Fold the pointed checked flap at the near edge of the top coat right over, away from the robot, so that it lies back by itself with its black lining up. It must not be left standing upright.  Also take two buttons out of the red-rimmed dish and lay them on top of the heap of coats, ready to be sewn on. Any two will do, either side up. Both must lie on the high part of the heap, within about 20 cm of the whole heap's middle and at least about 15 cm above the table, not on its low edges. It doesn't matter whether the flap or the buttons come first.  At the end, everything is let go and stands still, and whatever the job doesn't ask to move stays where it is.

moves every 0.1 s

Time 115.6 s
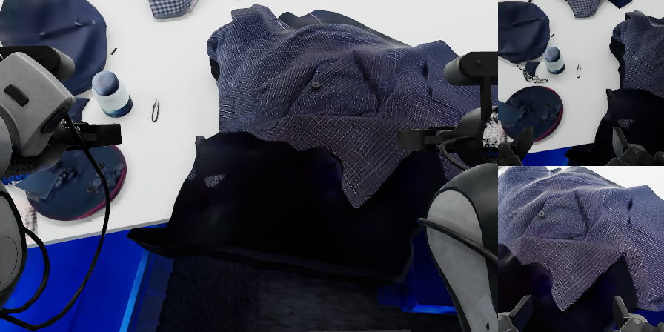C566 R573625317498588547600501503090e559582167 L441620316500585552600498502089e457583164

R500511497500498505493
R500523493500496511493
R500545487500491522478
R497562482501487531485
R493572480502485538470
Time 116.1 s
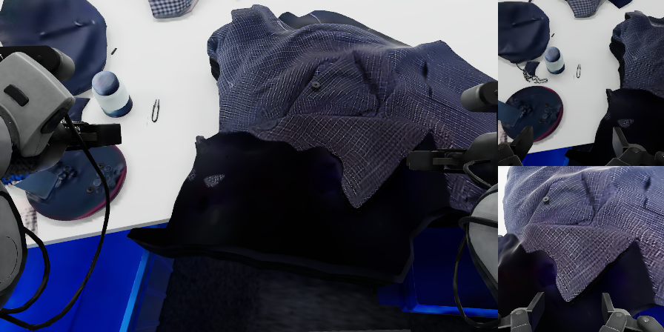C566 R576639312478588543598520509067e564583167 L441620316500585552600498502089e457583164

R489575480503484541484
R486573483503485541470
R488572487502485541484
R489567493500488533481
R491564498498490525495
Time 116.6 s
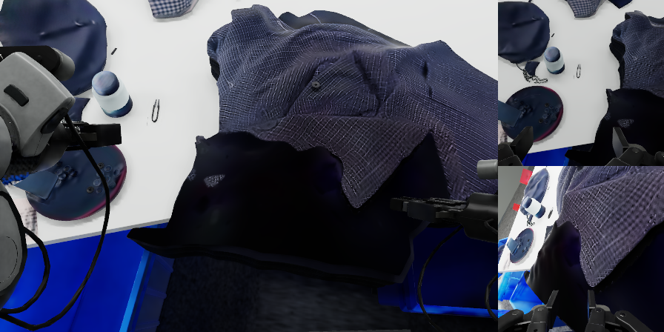C566 R572664303434565537575561526036e581583170 L441620316500585552600498502089e457583164

R494554505497493515495
R495546509497495509500
R496535511498497504500
R495527510499498503500
R496520509
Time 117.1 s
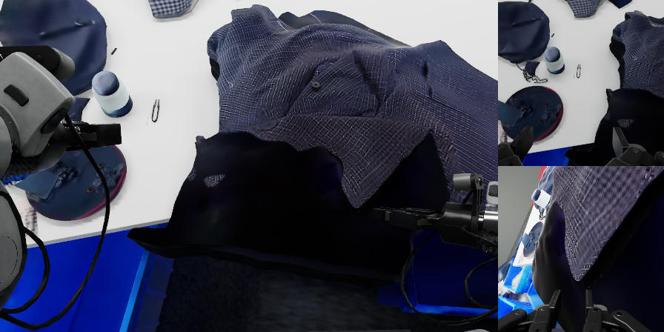C566 R568682304422555530562573528032e599576188 L441620316500585552600498502089e457583164

R497515508501499502500e516493527
R498511508e512494523
R499509507501500502500
R501507506
R501505506
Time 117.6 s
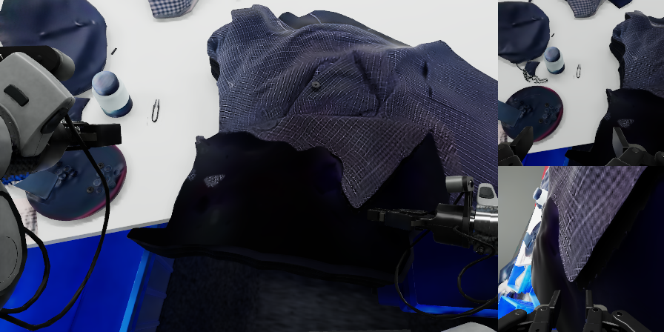C566 R567686304420553529560575529032e603575193 L441620316500585552600498502089e457583164

R502503506
R501501506
R501501506
R501501505
R501502504
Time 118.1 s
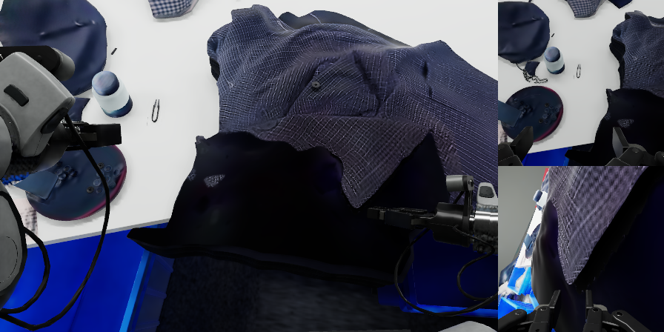C566 R567686305420552530560575529032e603575194 L441620316500585552600498502089e457583164

R501502502
R501502501
hold
hold
hold
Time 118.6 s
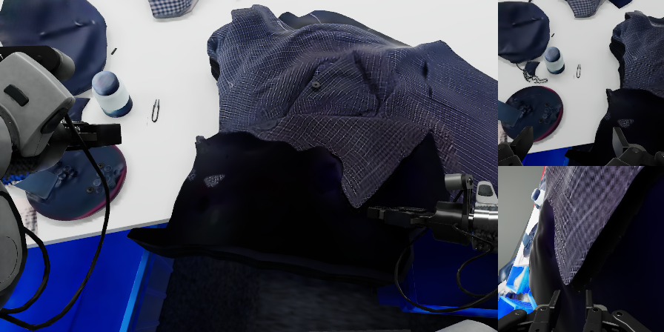C566 R568687306421553530560574529032e603574196 L441620316500585552600498502089e457583164

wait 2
R499498500
R499498500
R499498500
R499498500
R499498500
R499498500
R499498500
R499498500
R499498500
R499498500
R499498500
R497499502
R495499504
R493499505
R491499507
R489499509
R487498510
R487498511
R487497511
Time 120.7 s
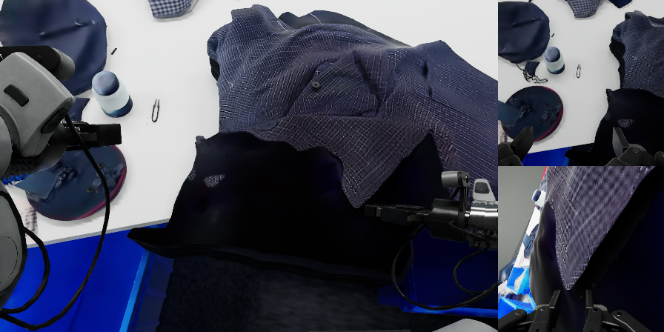C566 R566687307420553530560574529032e604574197 L441620316500585552600498502089e457583164

R487496512
R487495512
R487494512e504501504
R486493512e503501503
R487491511
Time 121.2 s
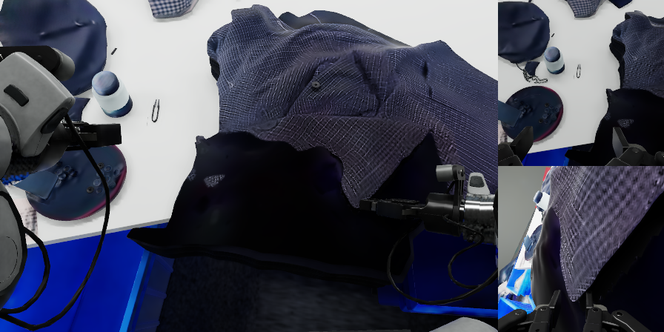C566 R563685310420553530560574530032e604574198 L441620316500585552600498502089e457583164

R488491511
R491488509497502501500
R494484509496503501500
R498479507493505503500
R501472506491506504500
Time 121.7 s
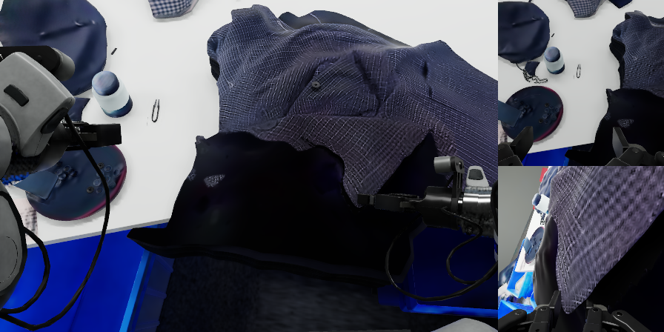C566 R562682312421554529561575525032e602572198 L441620316500585552600498502089e457583164

R502465504487509507500
R502459503484510508500
R502452506480512510500
R501446508477513511500
R501440514473515513500
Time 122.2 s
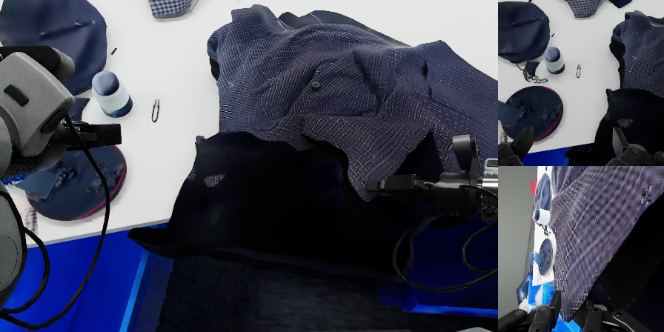C566 R563668314420554528555583498032e595570195 L441620316500585552600498502089e457583164

R501437519470516514500
R503437526467517514500
R504440531465516513500
R506448538463516513500
R507456544461515512500
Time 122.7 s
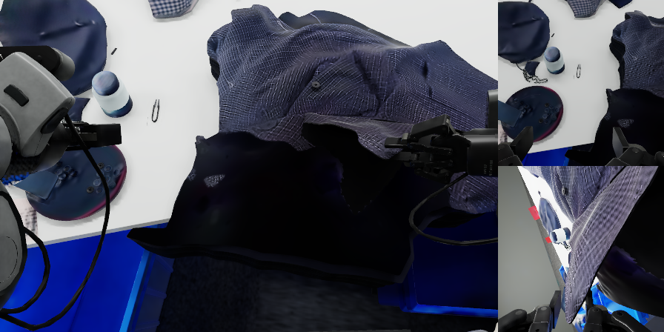C566 R565643323417548528533583455032e591567198 L441620316500585552600498502089e457583164

R507468552460514510500
R507477558459513508500
R508486563458514507500
R510493566459515507500e459474609
R511501567459516506500e448481614
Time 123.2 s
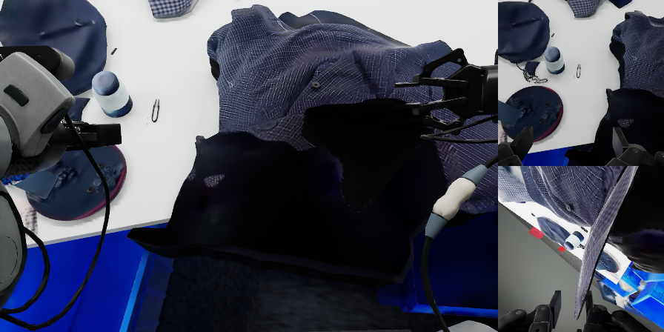C566 R566630343414545524507557418032e585559221 L441620316500585552600498502089e457583164

R512507567460517506500
R512515567459517505500
R512522567459517504500
R511531566459517503500
R511538564459516503500
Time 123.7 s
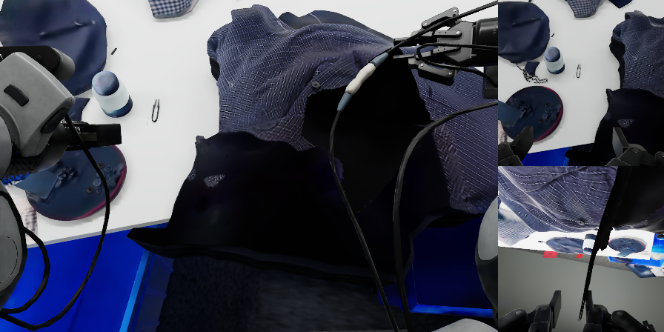C566 R569630366413543525479514403032e567559256 L441620316500585552600498502089e457583164

R511544558460516505500
R510546553461516506500e487545577
R509546544463515507500e497542562
R507542537466514507500
R505537529470512507500
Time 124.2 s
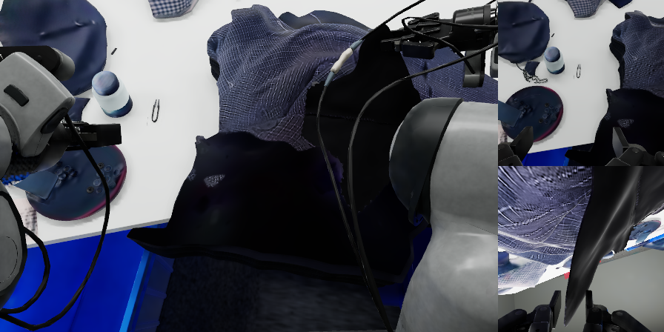C566 R572645384415546525459471413032e561572279 L441620316500585552600498502089e457583164

R504535525473510506500
R502533520476509506500
R501533517477508505500
R500529512481506504500
R499524509485504503500
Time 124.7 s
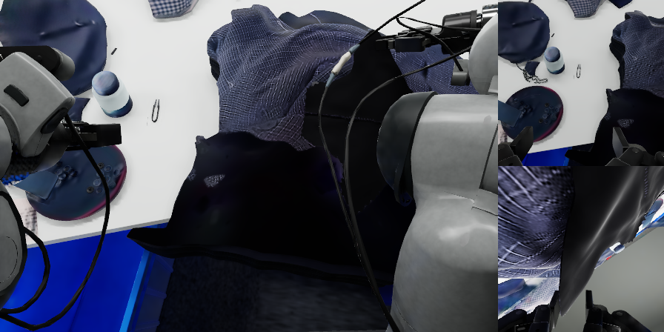C566 R573653391415546526452450428032e562579287 L441620316500585552600498502089e457583164

R498517505489501502500
R497511503492500501500
R497508501494499501500
R497507501494499500500
R496507500495499500500
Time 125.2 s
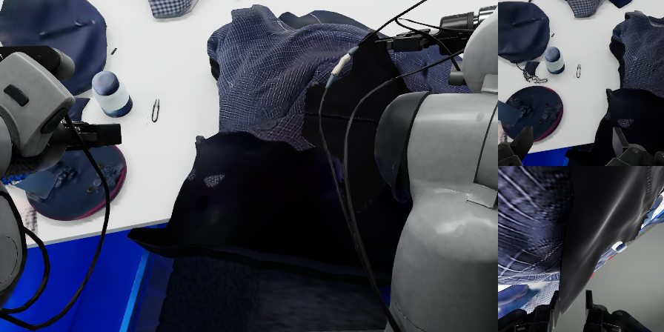C566 R573656392415546525451446432032e562581289 L441620316500585552600498502089e457583164

R496507500495499500500
R497507500495498500500
R498507500497498500500
R500505500
R501503500
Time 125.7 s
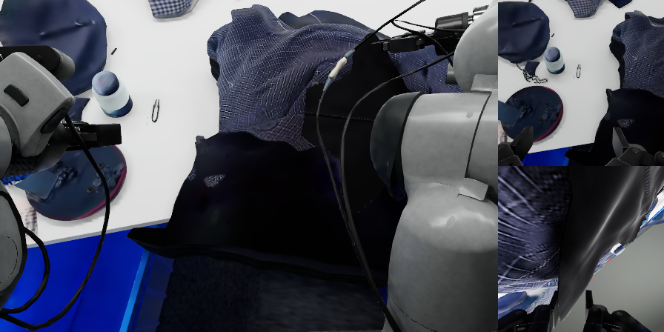C566 R572658392414547522452443433032e562583291 L441620316500585552600498502089e457583164

hold
R502497499
R501496499
R501497499
R500497499
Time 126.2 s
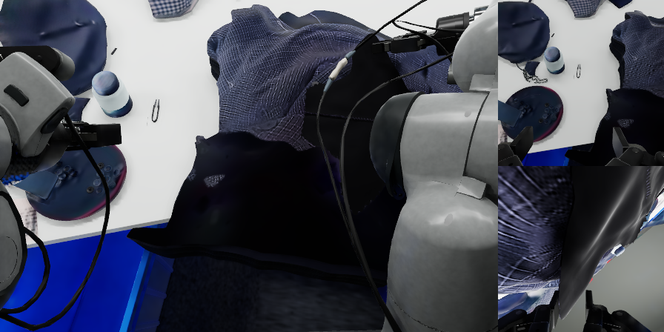C566 R573658392414547521452443433032e562584291 L441620316500585552600498502089e457583164

R499498499
R498498499
R498498499
R498498499
R498498499
R498498499
R498498499
R498498499
R498499499
R498499499
R498499499
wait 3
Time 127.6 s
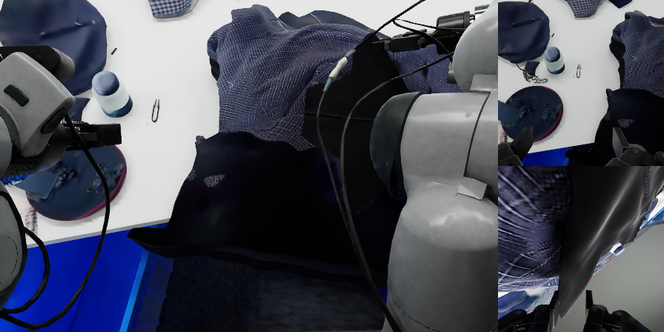C566 R572657392414547522452443433032e562583291 L441620316500585552600498502089e457583164

hold
hold
hold
hold
hold
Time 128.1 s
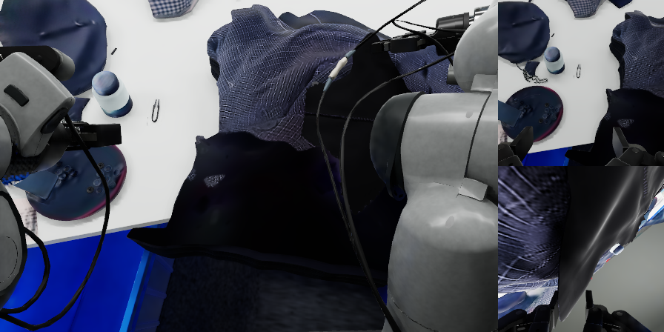C566 R572658392414546522452443433032e562583291 L441620316500585552600498502089e457582165

hold
R508501500 L496510504498498499500
R515501499 L491519508497496499500
R522502498 L481541517493491498490
R528502497 L470558526490487497490
R531500496 L461573533487483496482
R531498496 L456581538485481496491
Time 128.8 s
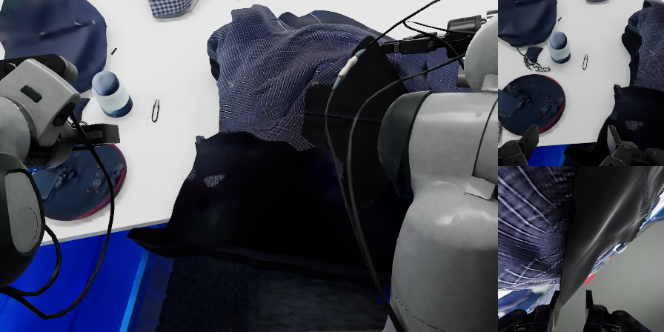C566 R578657391415546525451443434032e564583291 L435636322499590545599495513075e458573175

R534492494499498499520 L454584540484481497484
R537487493499497499520 L454585541484481497492
R540483490498496498536 L454583541484481497484
R541480488497496498523 L454581542484481497492
R541481487496496497533 L454580543485481497484
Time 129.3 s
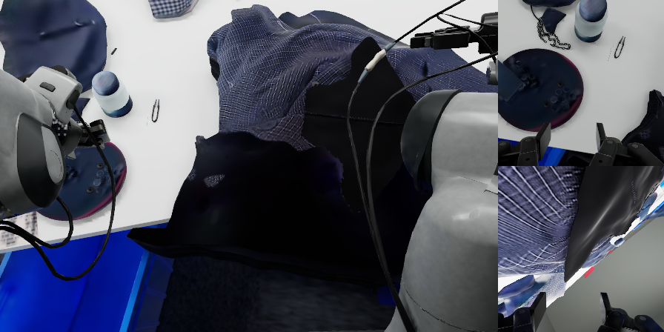C566 R590648389414543527451445433067e571583290 L420667333496596526593494536055e454556212

R539483487495496497520e529509501 L454580544485481496492
R531490489494496497521e525510502 L457580543485481496485
R523494491494496497508 L459580541486481496492
R513500494494496498505 L466574535489484497491
R507504496494496498500 L473568529492487498500
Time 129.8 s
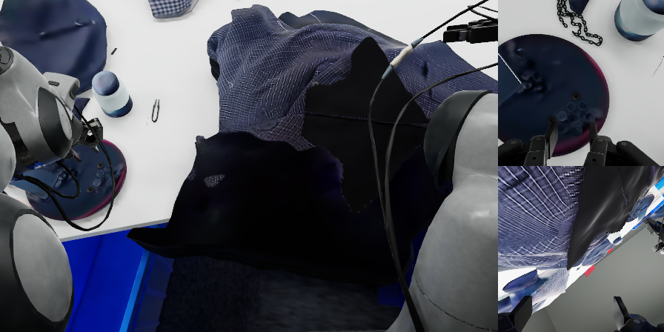C566 R600642386415544527450445433090e576583289 L407696344497600508584498555039e447559251

R504507496494496498500 L482556521495491498500
R503508496494496498500 L488545514497493499500
R504508496495496498500 L493532509499495499500
R505508496495496498500 L496524507500496499500
R505507498496497498500 L498517506501496499500
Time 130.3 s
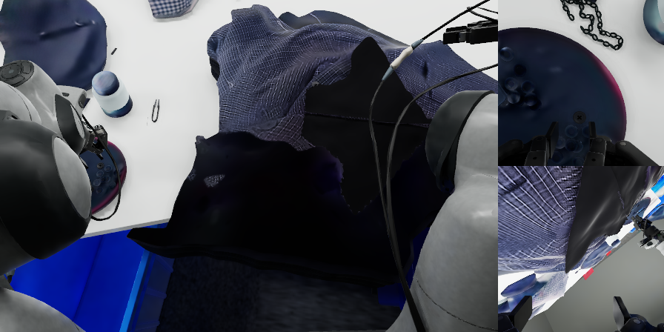C566 R599643385414545525451444433090e577583289 L404712347498600503581501559038e443566268

R505505500497497498500 L499514505501497499500
R503504502498498498500 L499511505501497499500
R501503502 L499510505501497499500
R499501502 L499507505
L499504505
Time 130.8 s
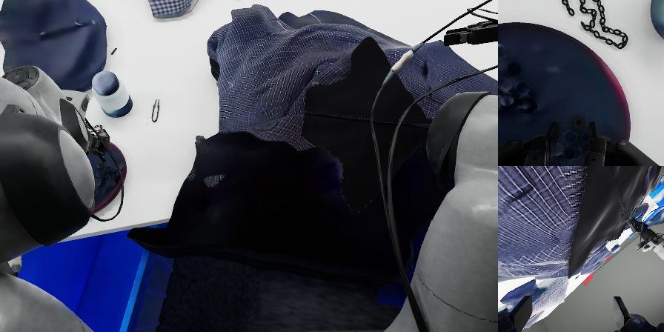C566 R601644386415547522452443434090e578586290 L404716347498600502580501560038e443568271

R499498500 L499502505
R500498499 L499501505
R500498499 L499501504
R500498499 L499501502
R500498499
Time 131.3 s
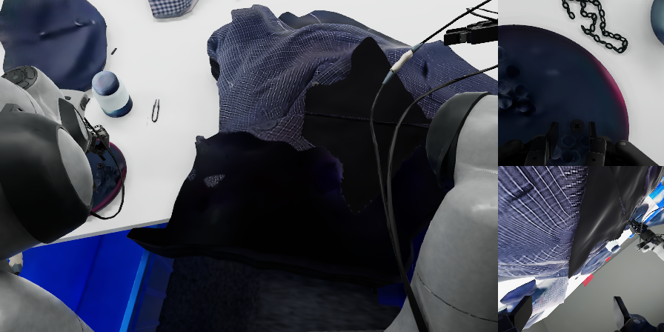C566 R600644386415548521452443434090e578586291 L403716348498600503579499562038e442569271

R500498499
R500498499
R500498499
R500498499
R499498499
R498499499
R498499499
R498499499
R498499499
R498499499
R498499499
R498499500
R498499500
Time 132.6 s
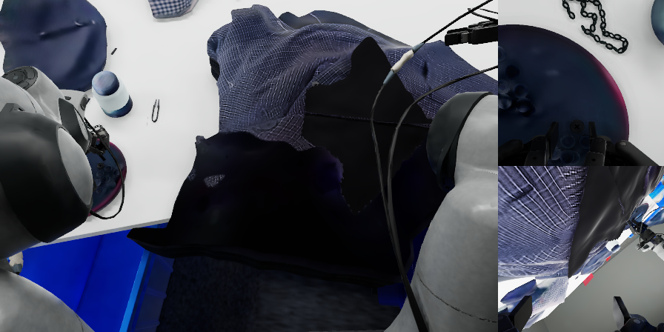C566 R601644385415547522451443434090e578586290 L403717348498600503579499562038e442569272

hold
hold
hold
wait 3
L501504503499500499500
L502509506
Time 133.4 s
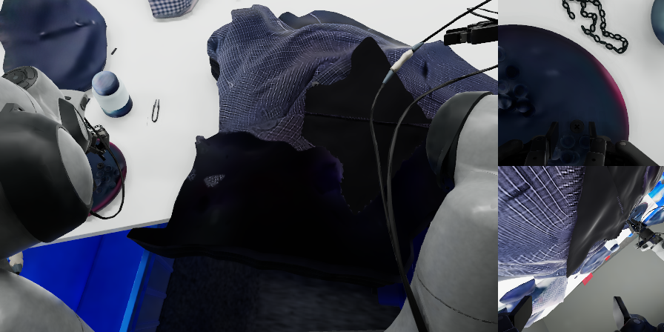C566 R600644385414547522452443434090e578585290 L403717348498600503579499562038e442569272

L503512505498500499500
L503515503497501499500
L502515500497500499500
L502513498497500499500
L502511497497500499500
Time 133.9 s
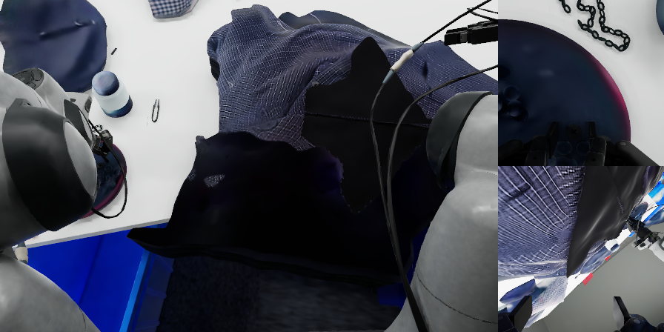C566 R600644385415547522452443434090e578585290 L404721348499600501579500562038e442571275

L502509497
L502506498
L502504498
L502504498
L502504498
L502504498
L502504498
L502504498
L502504498
L502504498
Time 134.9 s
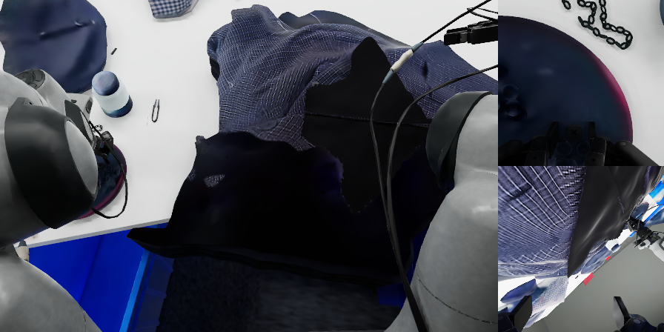C566 R600644385415547522451443434090e578585290 L404722348499600500579500562038e441572275

L502504498
L501504498
L501504498
L501504498499500499462
L501504498499500499462
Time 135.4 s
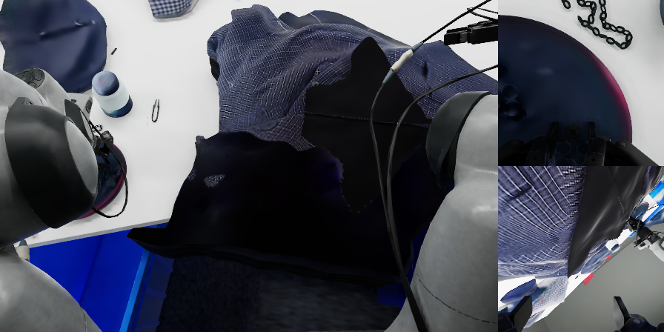C566 R600644385415547522451443434090e578585290 L405721349500600500579500562029e441572275

L501504498499500499463
L498505496499501500480
L498505496499501500483
L498506496499501500483
L498498496499501500483
L498491496
L498474496
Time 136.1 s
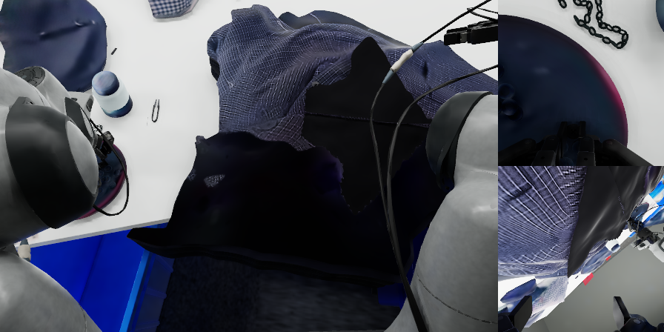C566 R600644385415547522451443434090e578585290 L405721349501600500579500562017e442572275

L497458497
L503432498
L509411497
L531408493
L551415489502501502490
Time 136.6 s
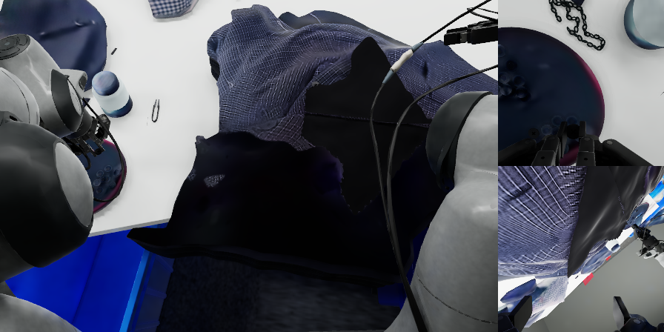C566 R600644385415547522451443434090e578585290 L410702351503600498578499562017e445565265

L570433484502501503490
L580449480502501503490
L583459479501501503490
L581462479501501503490
L578462481502501503490
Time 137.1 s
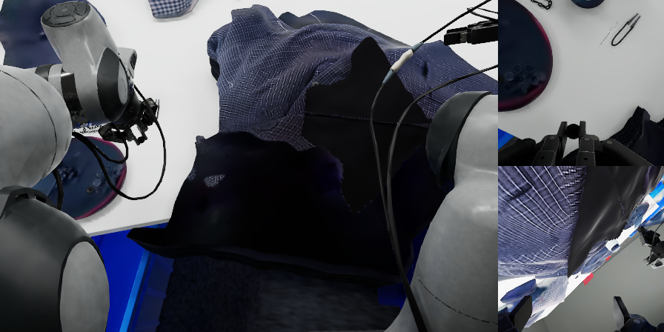C566 R600644385415547522451443434090e578585290 L440687350503600497578499562017e453558251

L575461482502501503490
L574460482502501503490
L573460483502501503490
L574461485503501503490
L574463488503500503490
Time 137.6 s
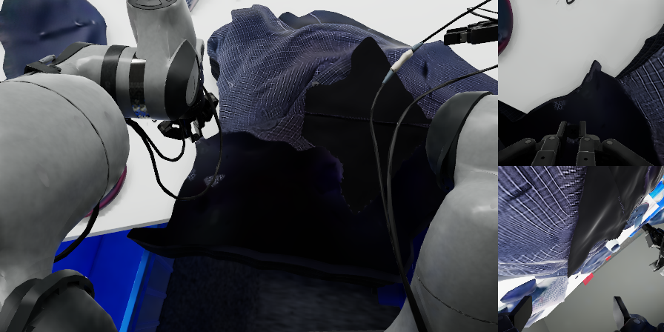C566 R600644385415547522451443434090e578585290 L473677346502600497579500561017e458555242

L576467490503500502490
L577470491503500502490
L579476492503500502490
L580481494
L582486497
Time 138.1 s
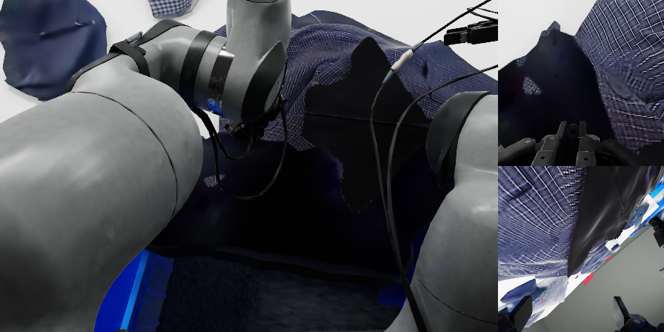C566 R600644385415547522451443434090e578585290 L510668341501600499579500561017e463556241

L582491500
L580494503
L577495505
L566497507502500503490
L557497509502500503490
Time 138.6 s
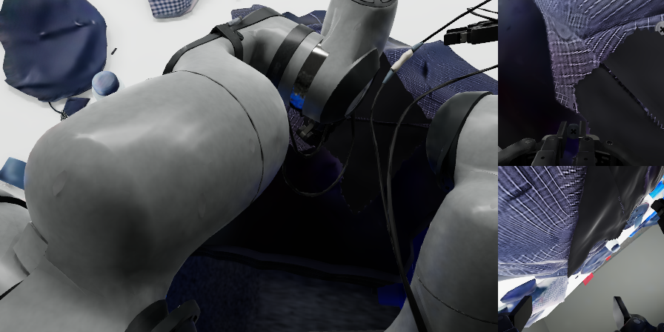C566 R600644385415547522451443434090e578585290 L539667338502600498579500561017e470558249

L540504510502500503490
L527510511503500502490
L511514512503500502490
L502515512504500502490
L498512512504500502490
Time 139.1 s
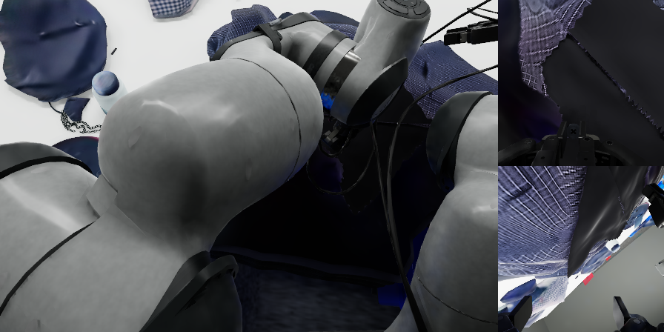C566 R600644385415547522451443434090e578585290 L552673338502600495579502562017e475563257

L497508512505500502490
L496504511505500502490
L496502511506500501490
L496499510505501501490
L496498510505501501490
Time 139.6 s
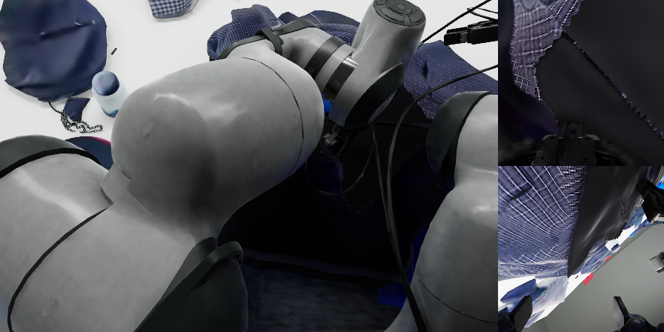C566 R600644385415547522451443434090e578585290 L552677339502600495578502562017e476564259

L495497509505501502521
L495497509505501502521
L495497509505501502521
L496497510506501501512
L498497511506500501500
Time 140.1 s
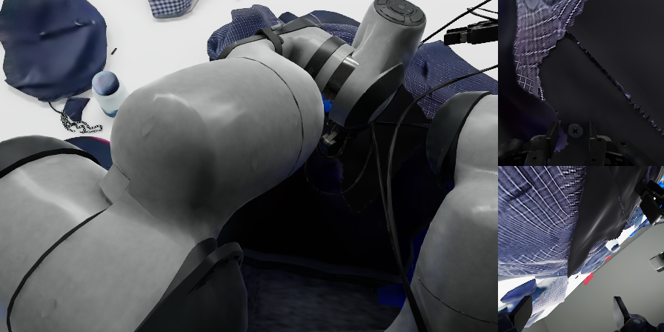C566 R600644385415547522451443434090e578585290 L551677338500600495579503562038e476564259

L498497511506500501500
L498497511506500500500
L498497511505500500500
L498497511505500500500
L498497511505500500500
L498497511505500500500
L498497511505500500500
L498497511505500500500
L498497511505501500500
L498497511505501500500
L498497511505500500500
L498497511505500500500
L498497511505500500500
L498497511505500500500
L498486511505500500500
L498476511505500500500
L481466510505507500500
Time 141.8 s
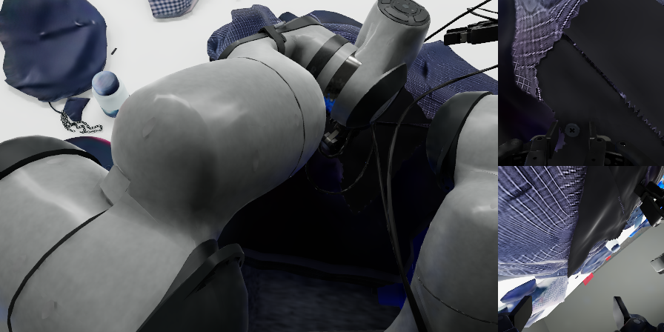C566 R600644385415547522451443434090e578585290 L552675339501600497579502562038e475563258

L463459506504513500500
L432466501503524501500
L408475497503531502500
L394485490502536501500
L390491485501537501500
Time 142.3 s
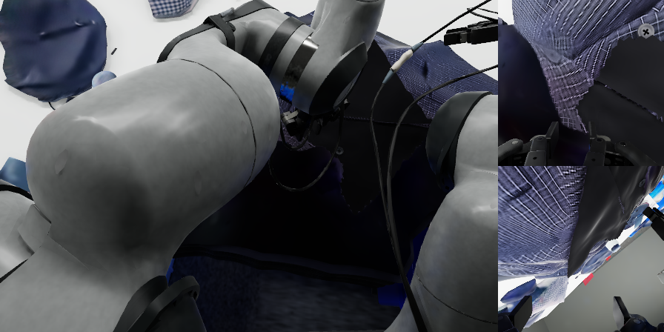C566 R600644385415547522451443434090e578585290 L529669343498600498594502533038e469559250

L393494483502538500500
L397495483502538499500
L401498483503538498500
L403502484503537498500
L404507484503533498500
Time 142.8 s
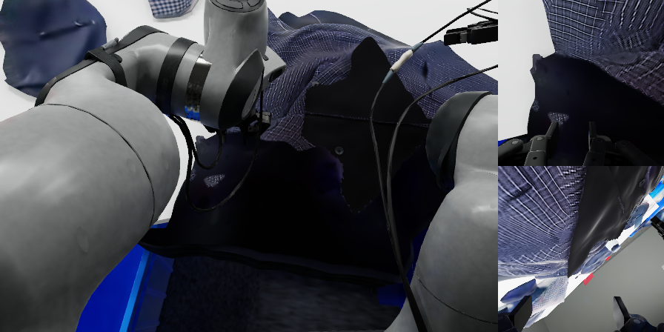C566 R600644385415547522451443434090e578585290 L492671340497600499599503486038e460555237

L405512485502529499500
L407517486503526499500
L407521488503525500500
L407523489503525501500
L408524489503526501500
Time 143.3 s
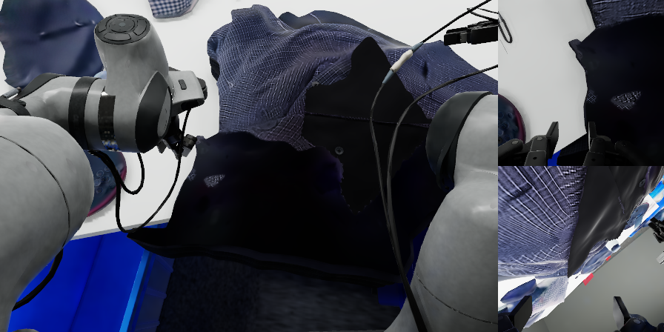C566 R600644385415547522451443434090e578585290 L457680337499600500590501456038e455554233

L409524490503526501500
L409526492502526502500
L409529494502525502500
L409531495501525502500
L412534496501525502500
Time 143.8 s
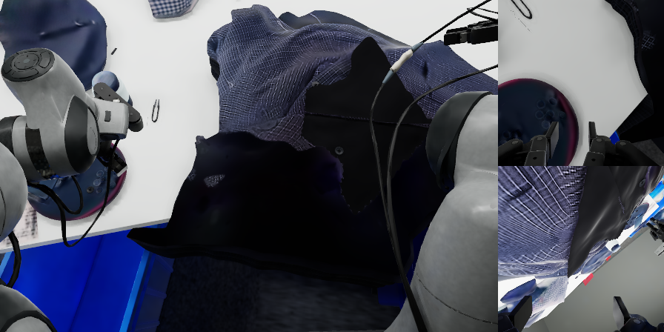C566 R600644385415547522451443434090e578585290 L427689333499600503575502434038e450555237

L414534498501525502500
L430537501500522501500
L443541503500519501500
L464541505500514501500
L479541505500511501500
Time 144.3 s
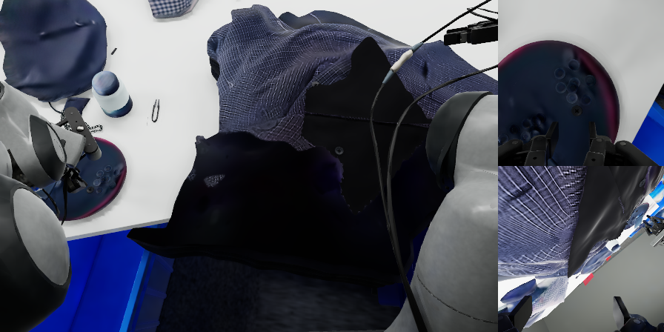C566 R600644385415547522451443434090e578585290 L401705331498600503555503416038e445559254

L490534505501508501500
L496527505501507500500
L497519504501506500500
L496513503502505499500
L495508503502504499500
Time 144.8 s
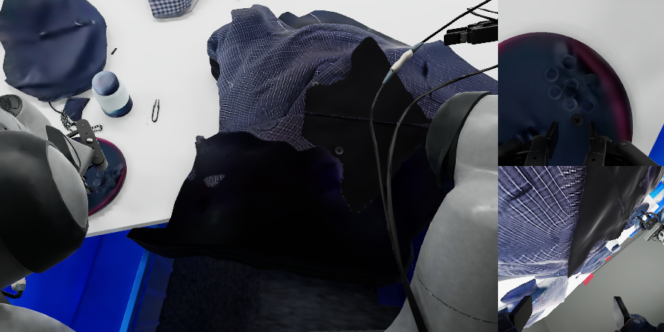C566 R600644385415547522451443434090e578585290 L400716331498600502549503413038e444564264

L495505502502503499500
L496502502
L497499503
L497498503
L497497503
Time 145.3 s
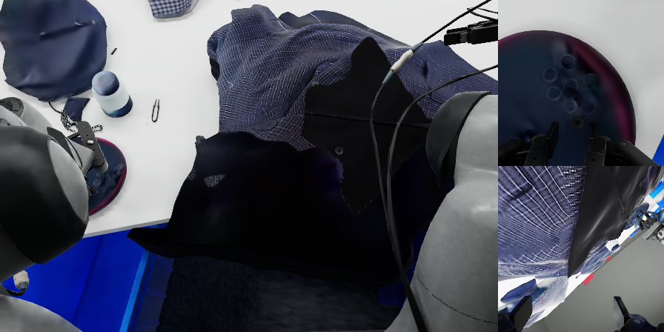C566 R600644385415547522451443434090e578585290 L400717331498600502549503413038e444565266

L497497502
L497497502
L497498501
L498498500
L499498500
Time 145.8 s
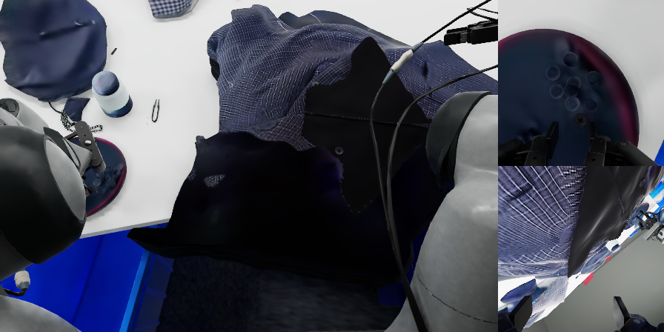C566 R600644385415547522451443434090e578585290 L399717332498600503547504412038e443565266

hold
L501498500
L502498500
L501498500
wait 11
L501500498
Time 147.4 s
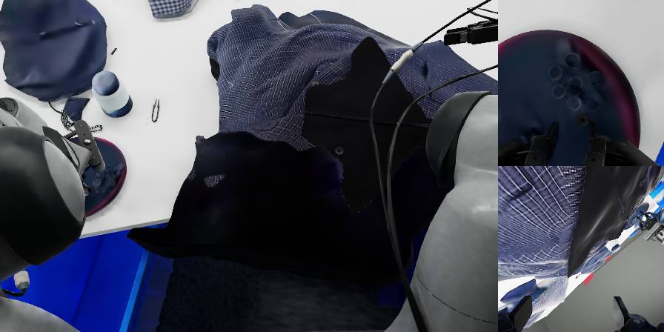C566 R600644385415547522451443434090e578585290 L399717332498600504547504412038e443565265

L501500498
L501501498
L500505497
L500509497498500499500
L500512496497500499500
L500514495497500499500
L500516495497501499500
L500518495497501499500
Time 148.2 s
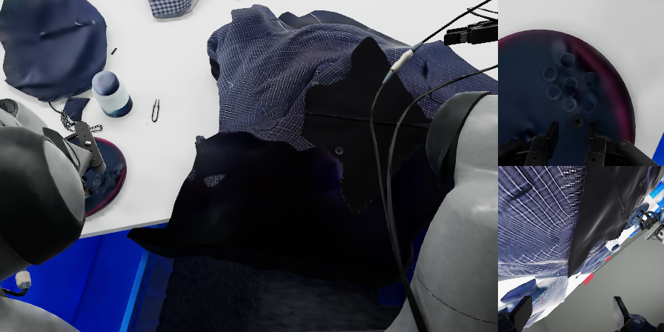C566 R600644385415547522451443434090e578585290 L399717331500600503548502412038e443565265

L500519495497501499500
L500519496497501500500
L499516497497501500500
L498514499
L497512500
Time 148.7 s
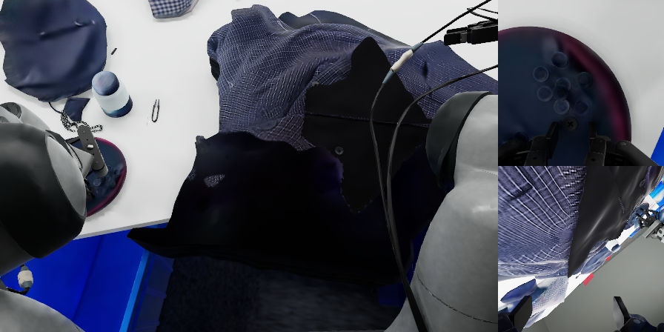C566 R600644385415547522451443434090e578585290 L400720329501600501548500412038e443566267

L497511501
L497510501
L497510501
L497510502
L497508503
L496505504
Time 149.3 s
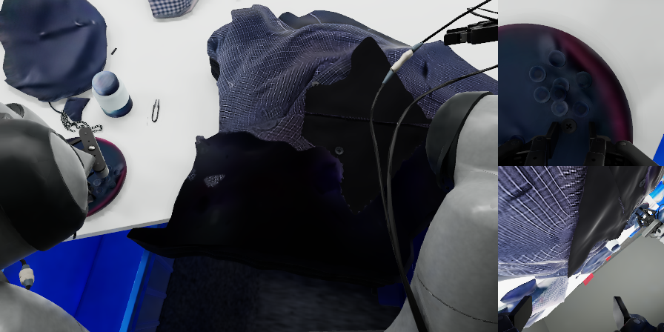C566 R600644385415547522451443434090e578585290 L400722329501600499547499412038e442567268

L497503502
L499503500
L500503498
L500503498
L500503498
L500503498499500500462
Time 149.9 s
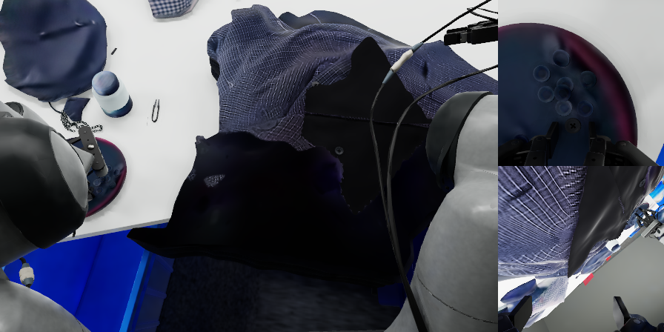C566 R600644385415547522451443434090e578585290 L400722330501600500547499412038e442567269

L500503498499500500462
L500503498499500500462
L502501495499500500479
L501501495499500500483
L501501495499500500483
L502501495499500500483
L502501495
L502501495
L501501495
L501501495
L501501495
L501501495
L502501495
L501501495
L501494495
L502486495
L501467496
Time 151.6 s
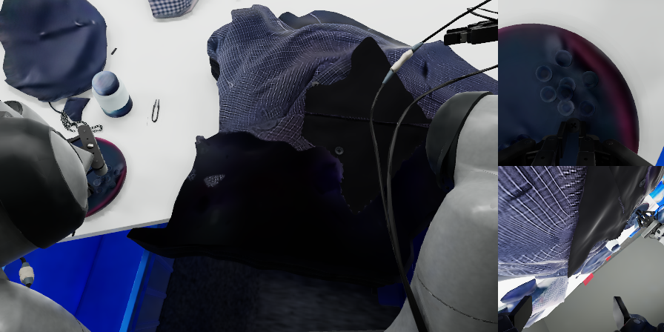C566 R600644385415547522451443434090e578585290 L399721331501600499547499412017e443566268

L501448496
L511423498
L524405499
L551408498
L572419496502498500490
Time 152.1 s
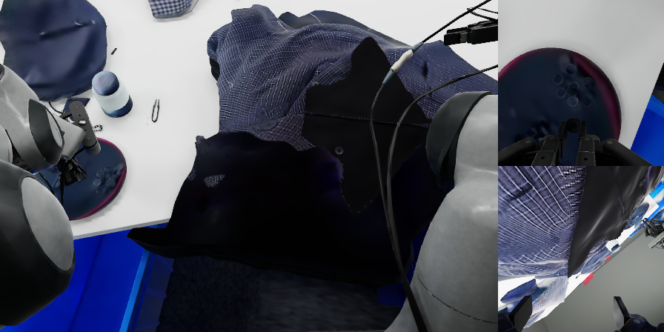C566 R600644385415547522451443434090e578585290 L404699334501600497546497411017e446559254

L588438493
L595453491
L595461491
L591463491
L588462492502498502490
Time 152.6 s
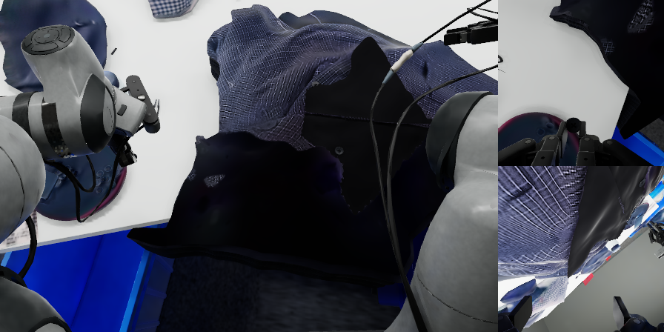C566 R600644385415547522451443434090e578585290 L440684337502600498546497411017e452555237

L586461492502498502490
L585460492502498502490
L585460494502498501490
L586461496501497501490
L587464498501497500490
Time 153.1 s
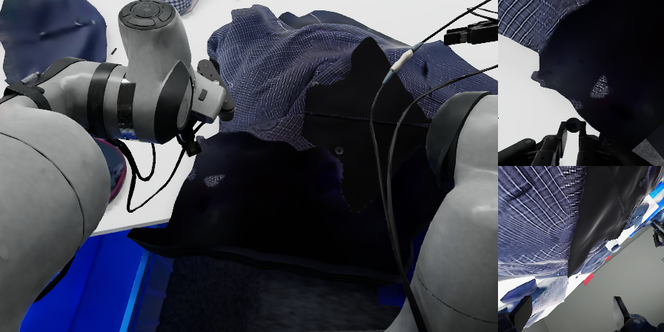C566 R600644385415547522451443434090e578585290 L474673338500600499545499410017e456554232

L589469499501496500490
L589474501501496500490
L590482503500496500490
L591488506500497500490
L590492507499497500490
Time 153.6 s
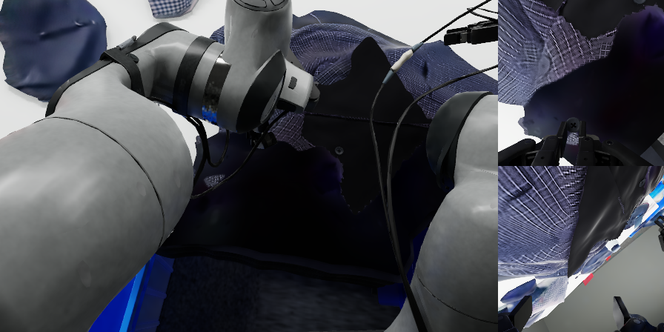C566 R600644385415547522451443434090e578585290 L508666338501600501544500410017e462555236

L589493508499496500490
L579494508499496501490
L569494509500496501490
L551501509500497502490
L536507509501497503490
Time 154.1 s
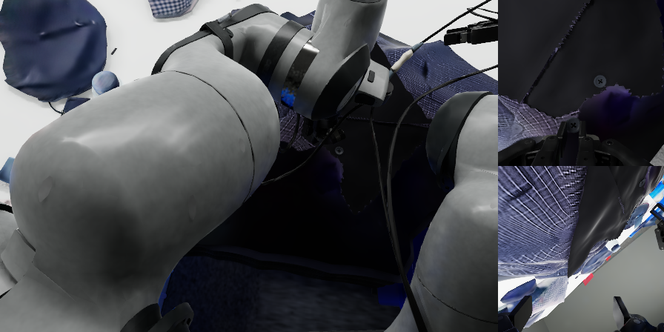C566 R600644385415547522451443434090e578585290 L537666340503600498545497411017e469558249

L517512507501497504490
L506515506502497504490
L499512505503497503490
L497509505504497503490
L497505504504497502490
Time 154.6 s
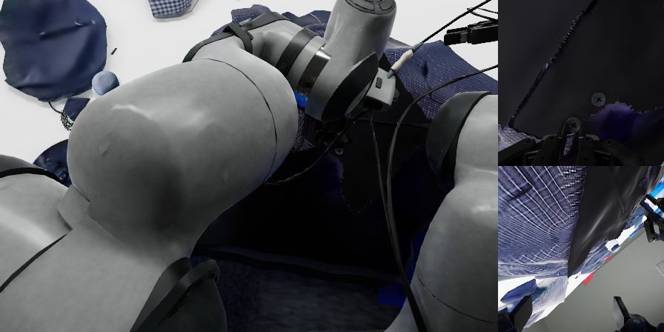C566 R600644385415547522451443434090e578585290 L541674341502600496545496411017e472561255

L496503503504497503490
L496500503504498503490
L495498502504498503490
L496496503505498502521
L496495503505498502521
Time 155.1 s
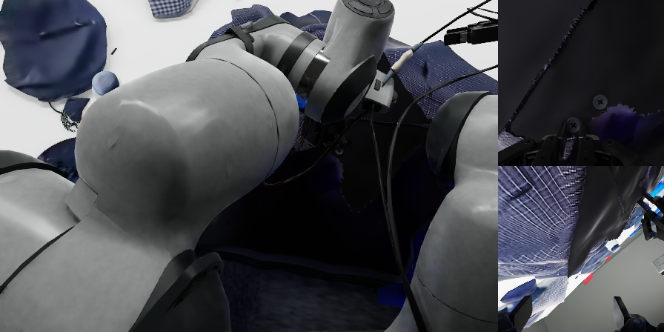C566 R600644385415547522451443434090e578585290 L542675341502600496545495411022e473561256

L496495502505498502521
L495495501504498503512
L495495500503498502500
L496495499503498502500
L496495499
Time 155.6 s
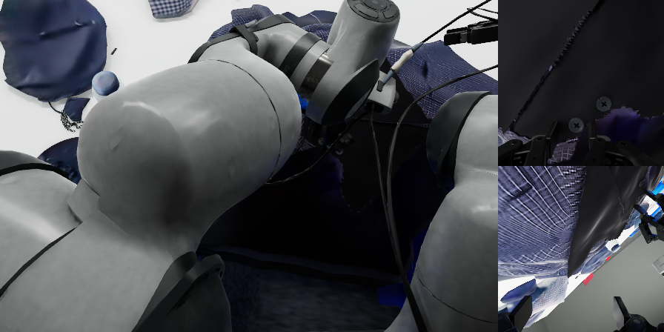C566 R600644385415547522451443434090e578585290 L541675342500600499547499412038e473561255

L495495498
L496495498
L497497498
L498499499
hold
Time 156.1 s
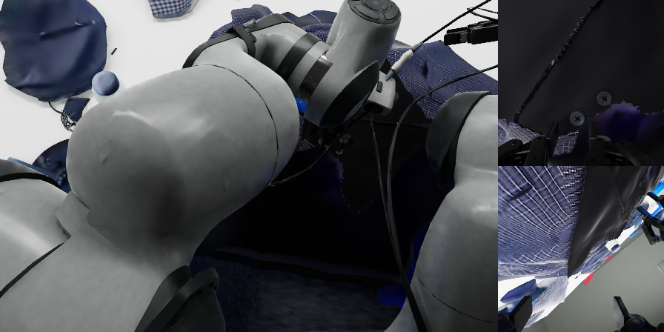C566 R600644385415547522451443434090e578585290 L540674342499600501548501412038e472560254

hold
L502501501
L502501501
L502501501
L502501501
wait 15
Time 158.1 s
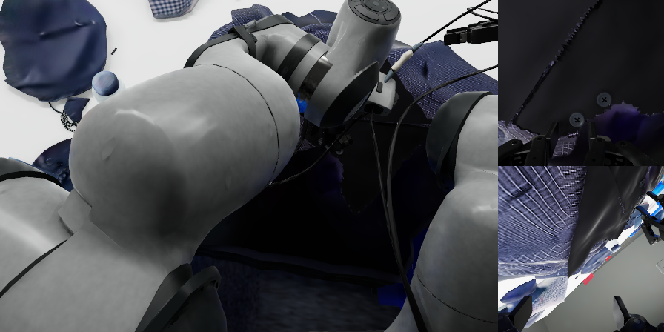C566 R600644385415547522451443434090e578585290 L540674342500600500547501412038e473561254

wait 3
L499488499
L499478499
L489458496499500500514
L477442492499500500514
L462436487499501500533
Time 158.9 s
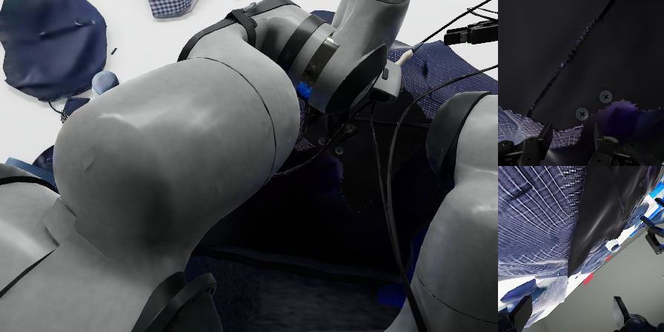C566 R600644385415547522451443434090e578585290 L539665343499600501548501412052e471560252

L451437482499501499521
L451448480499501498532
L454460478499502498518
L465475478499502498517
L474484480498502498506
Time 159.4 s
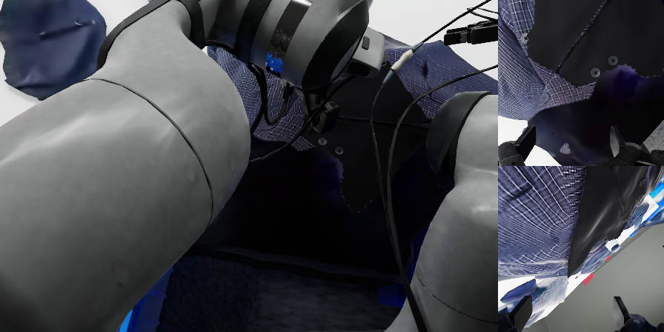C566 R600644385415547522451443434090e578585290 L525648341498600502549503413087e465556240

L483492482498502498505
L489496485498502498500
L492498487498502498500
L493498487498502498500
L493498488498502498500
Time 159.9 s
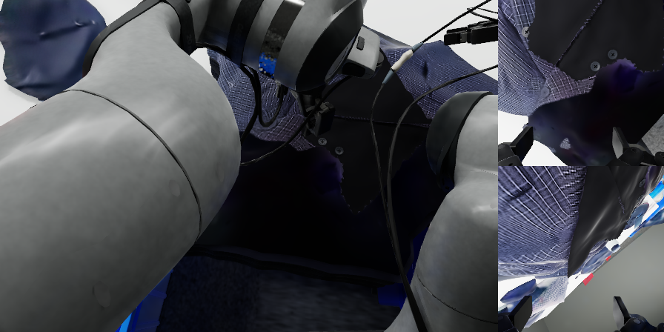C566 R600644385415547522451443434090e578585290 L524647340498600501548502413089e464555238

L493498488498502497500
L493497489
L494497492
L496497495
L499499498
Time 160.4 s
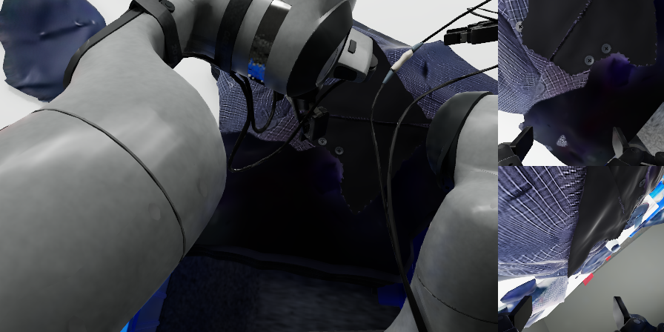C566 R600644385415547522451443434090e578585290 L521646337500600500547500412089e463555235

hold
L502502502
L503502502
L503501503
L503501503
L503501503
L503501503
L503501503
L503501503
L503501503
L503501503
L503500503
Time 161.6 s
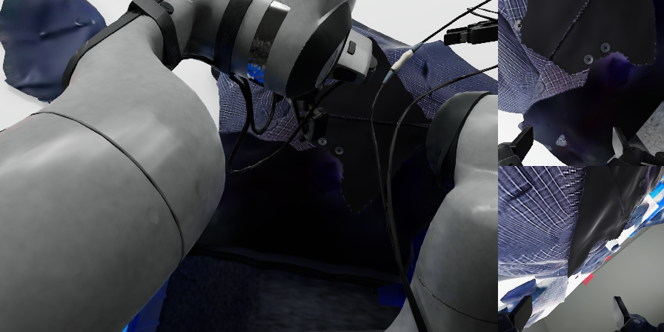C566 R600644385415547522451443434090e578585290 L521646337500600500547500412089e462555234

L502500502
hold
hold
hold
hold
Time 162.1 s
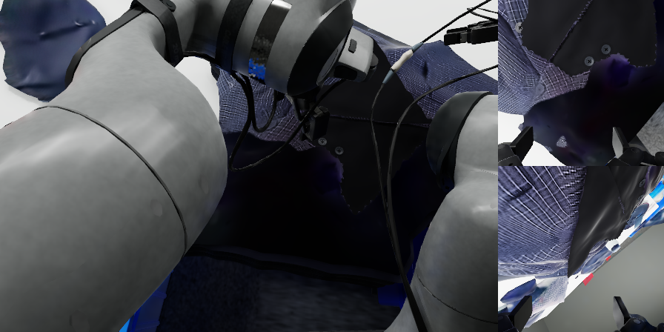C566 R600644385415547522451443434090e578585290 L522646337501600500547500412089e463555235

hold
hold
hold
hold
hold
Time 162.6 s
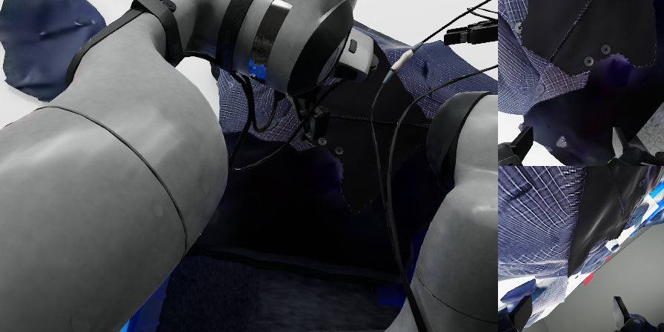C566 R600644385415547522451443434090e578585290 L522646337501600500547500412089e463555235

hold
hold
hold
hold
hold
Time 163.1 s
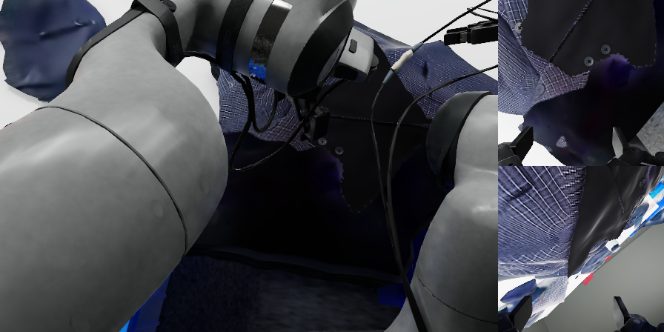C566 R600644385415547522451443434090e578585290 L522646337501600500547500412089e463555235

done
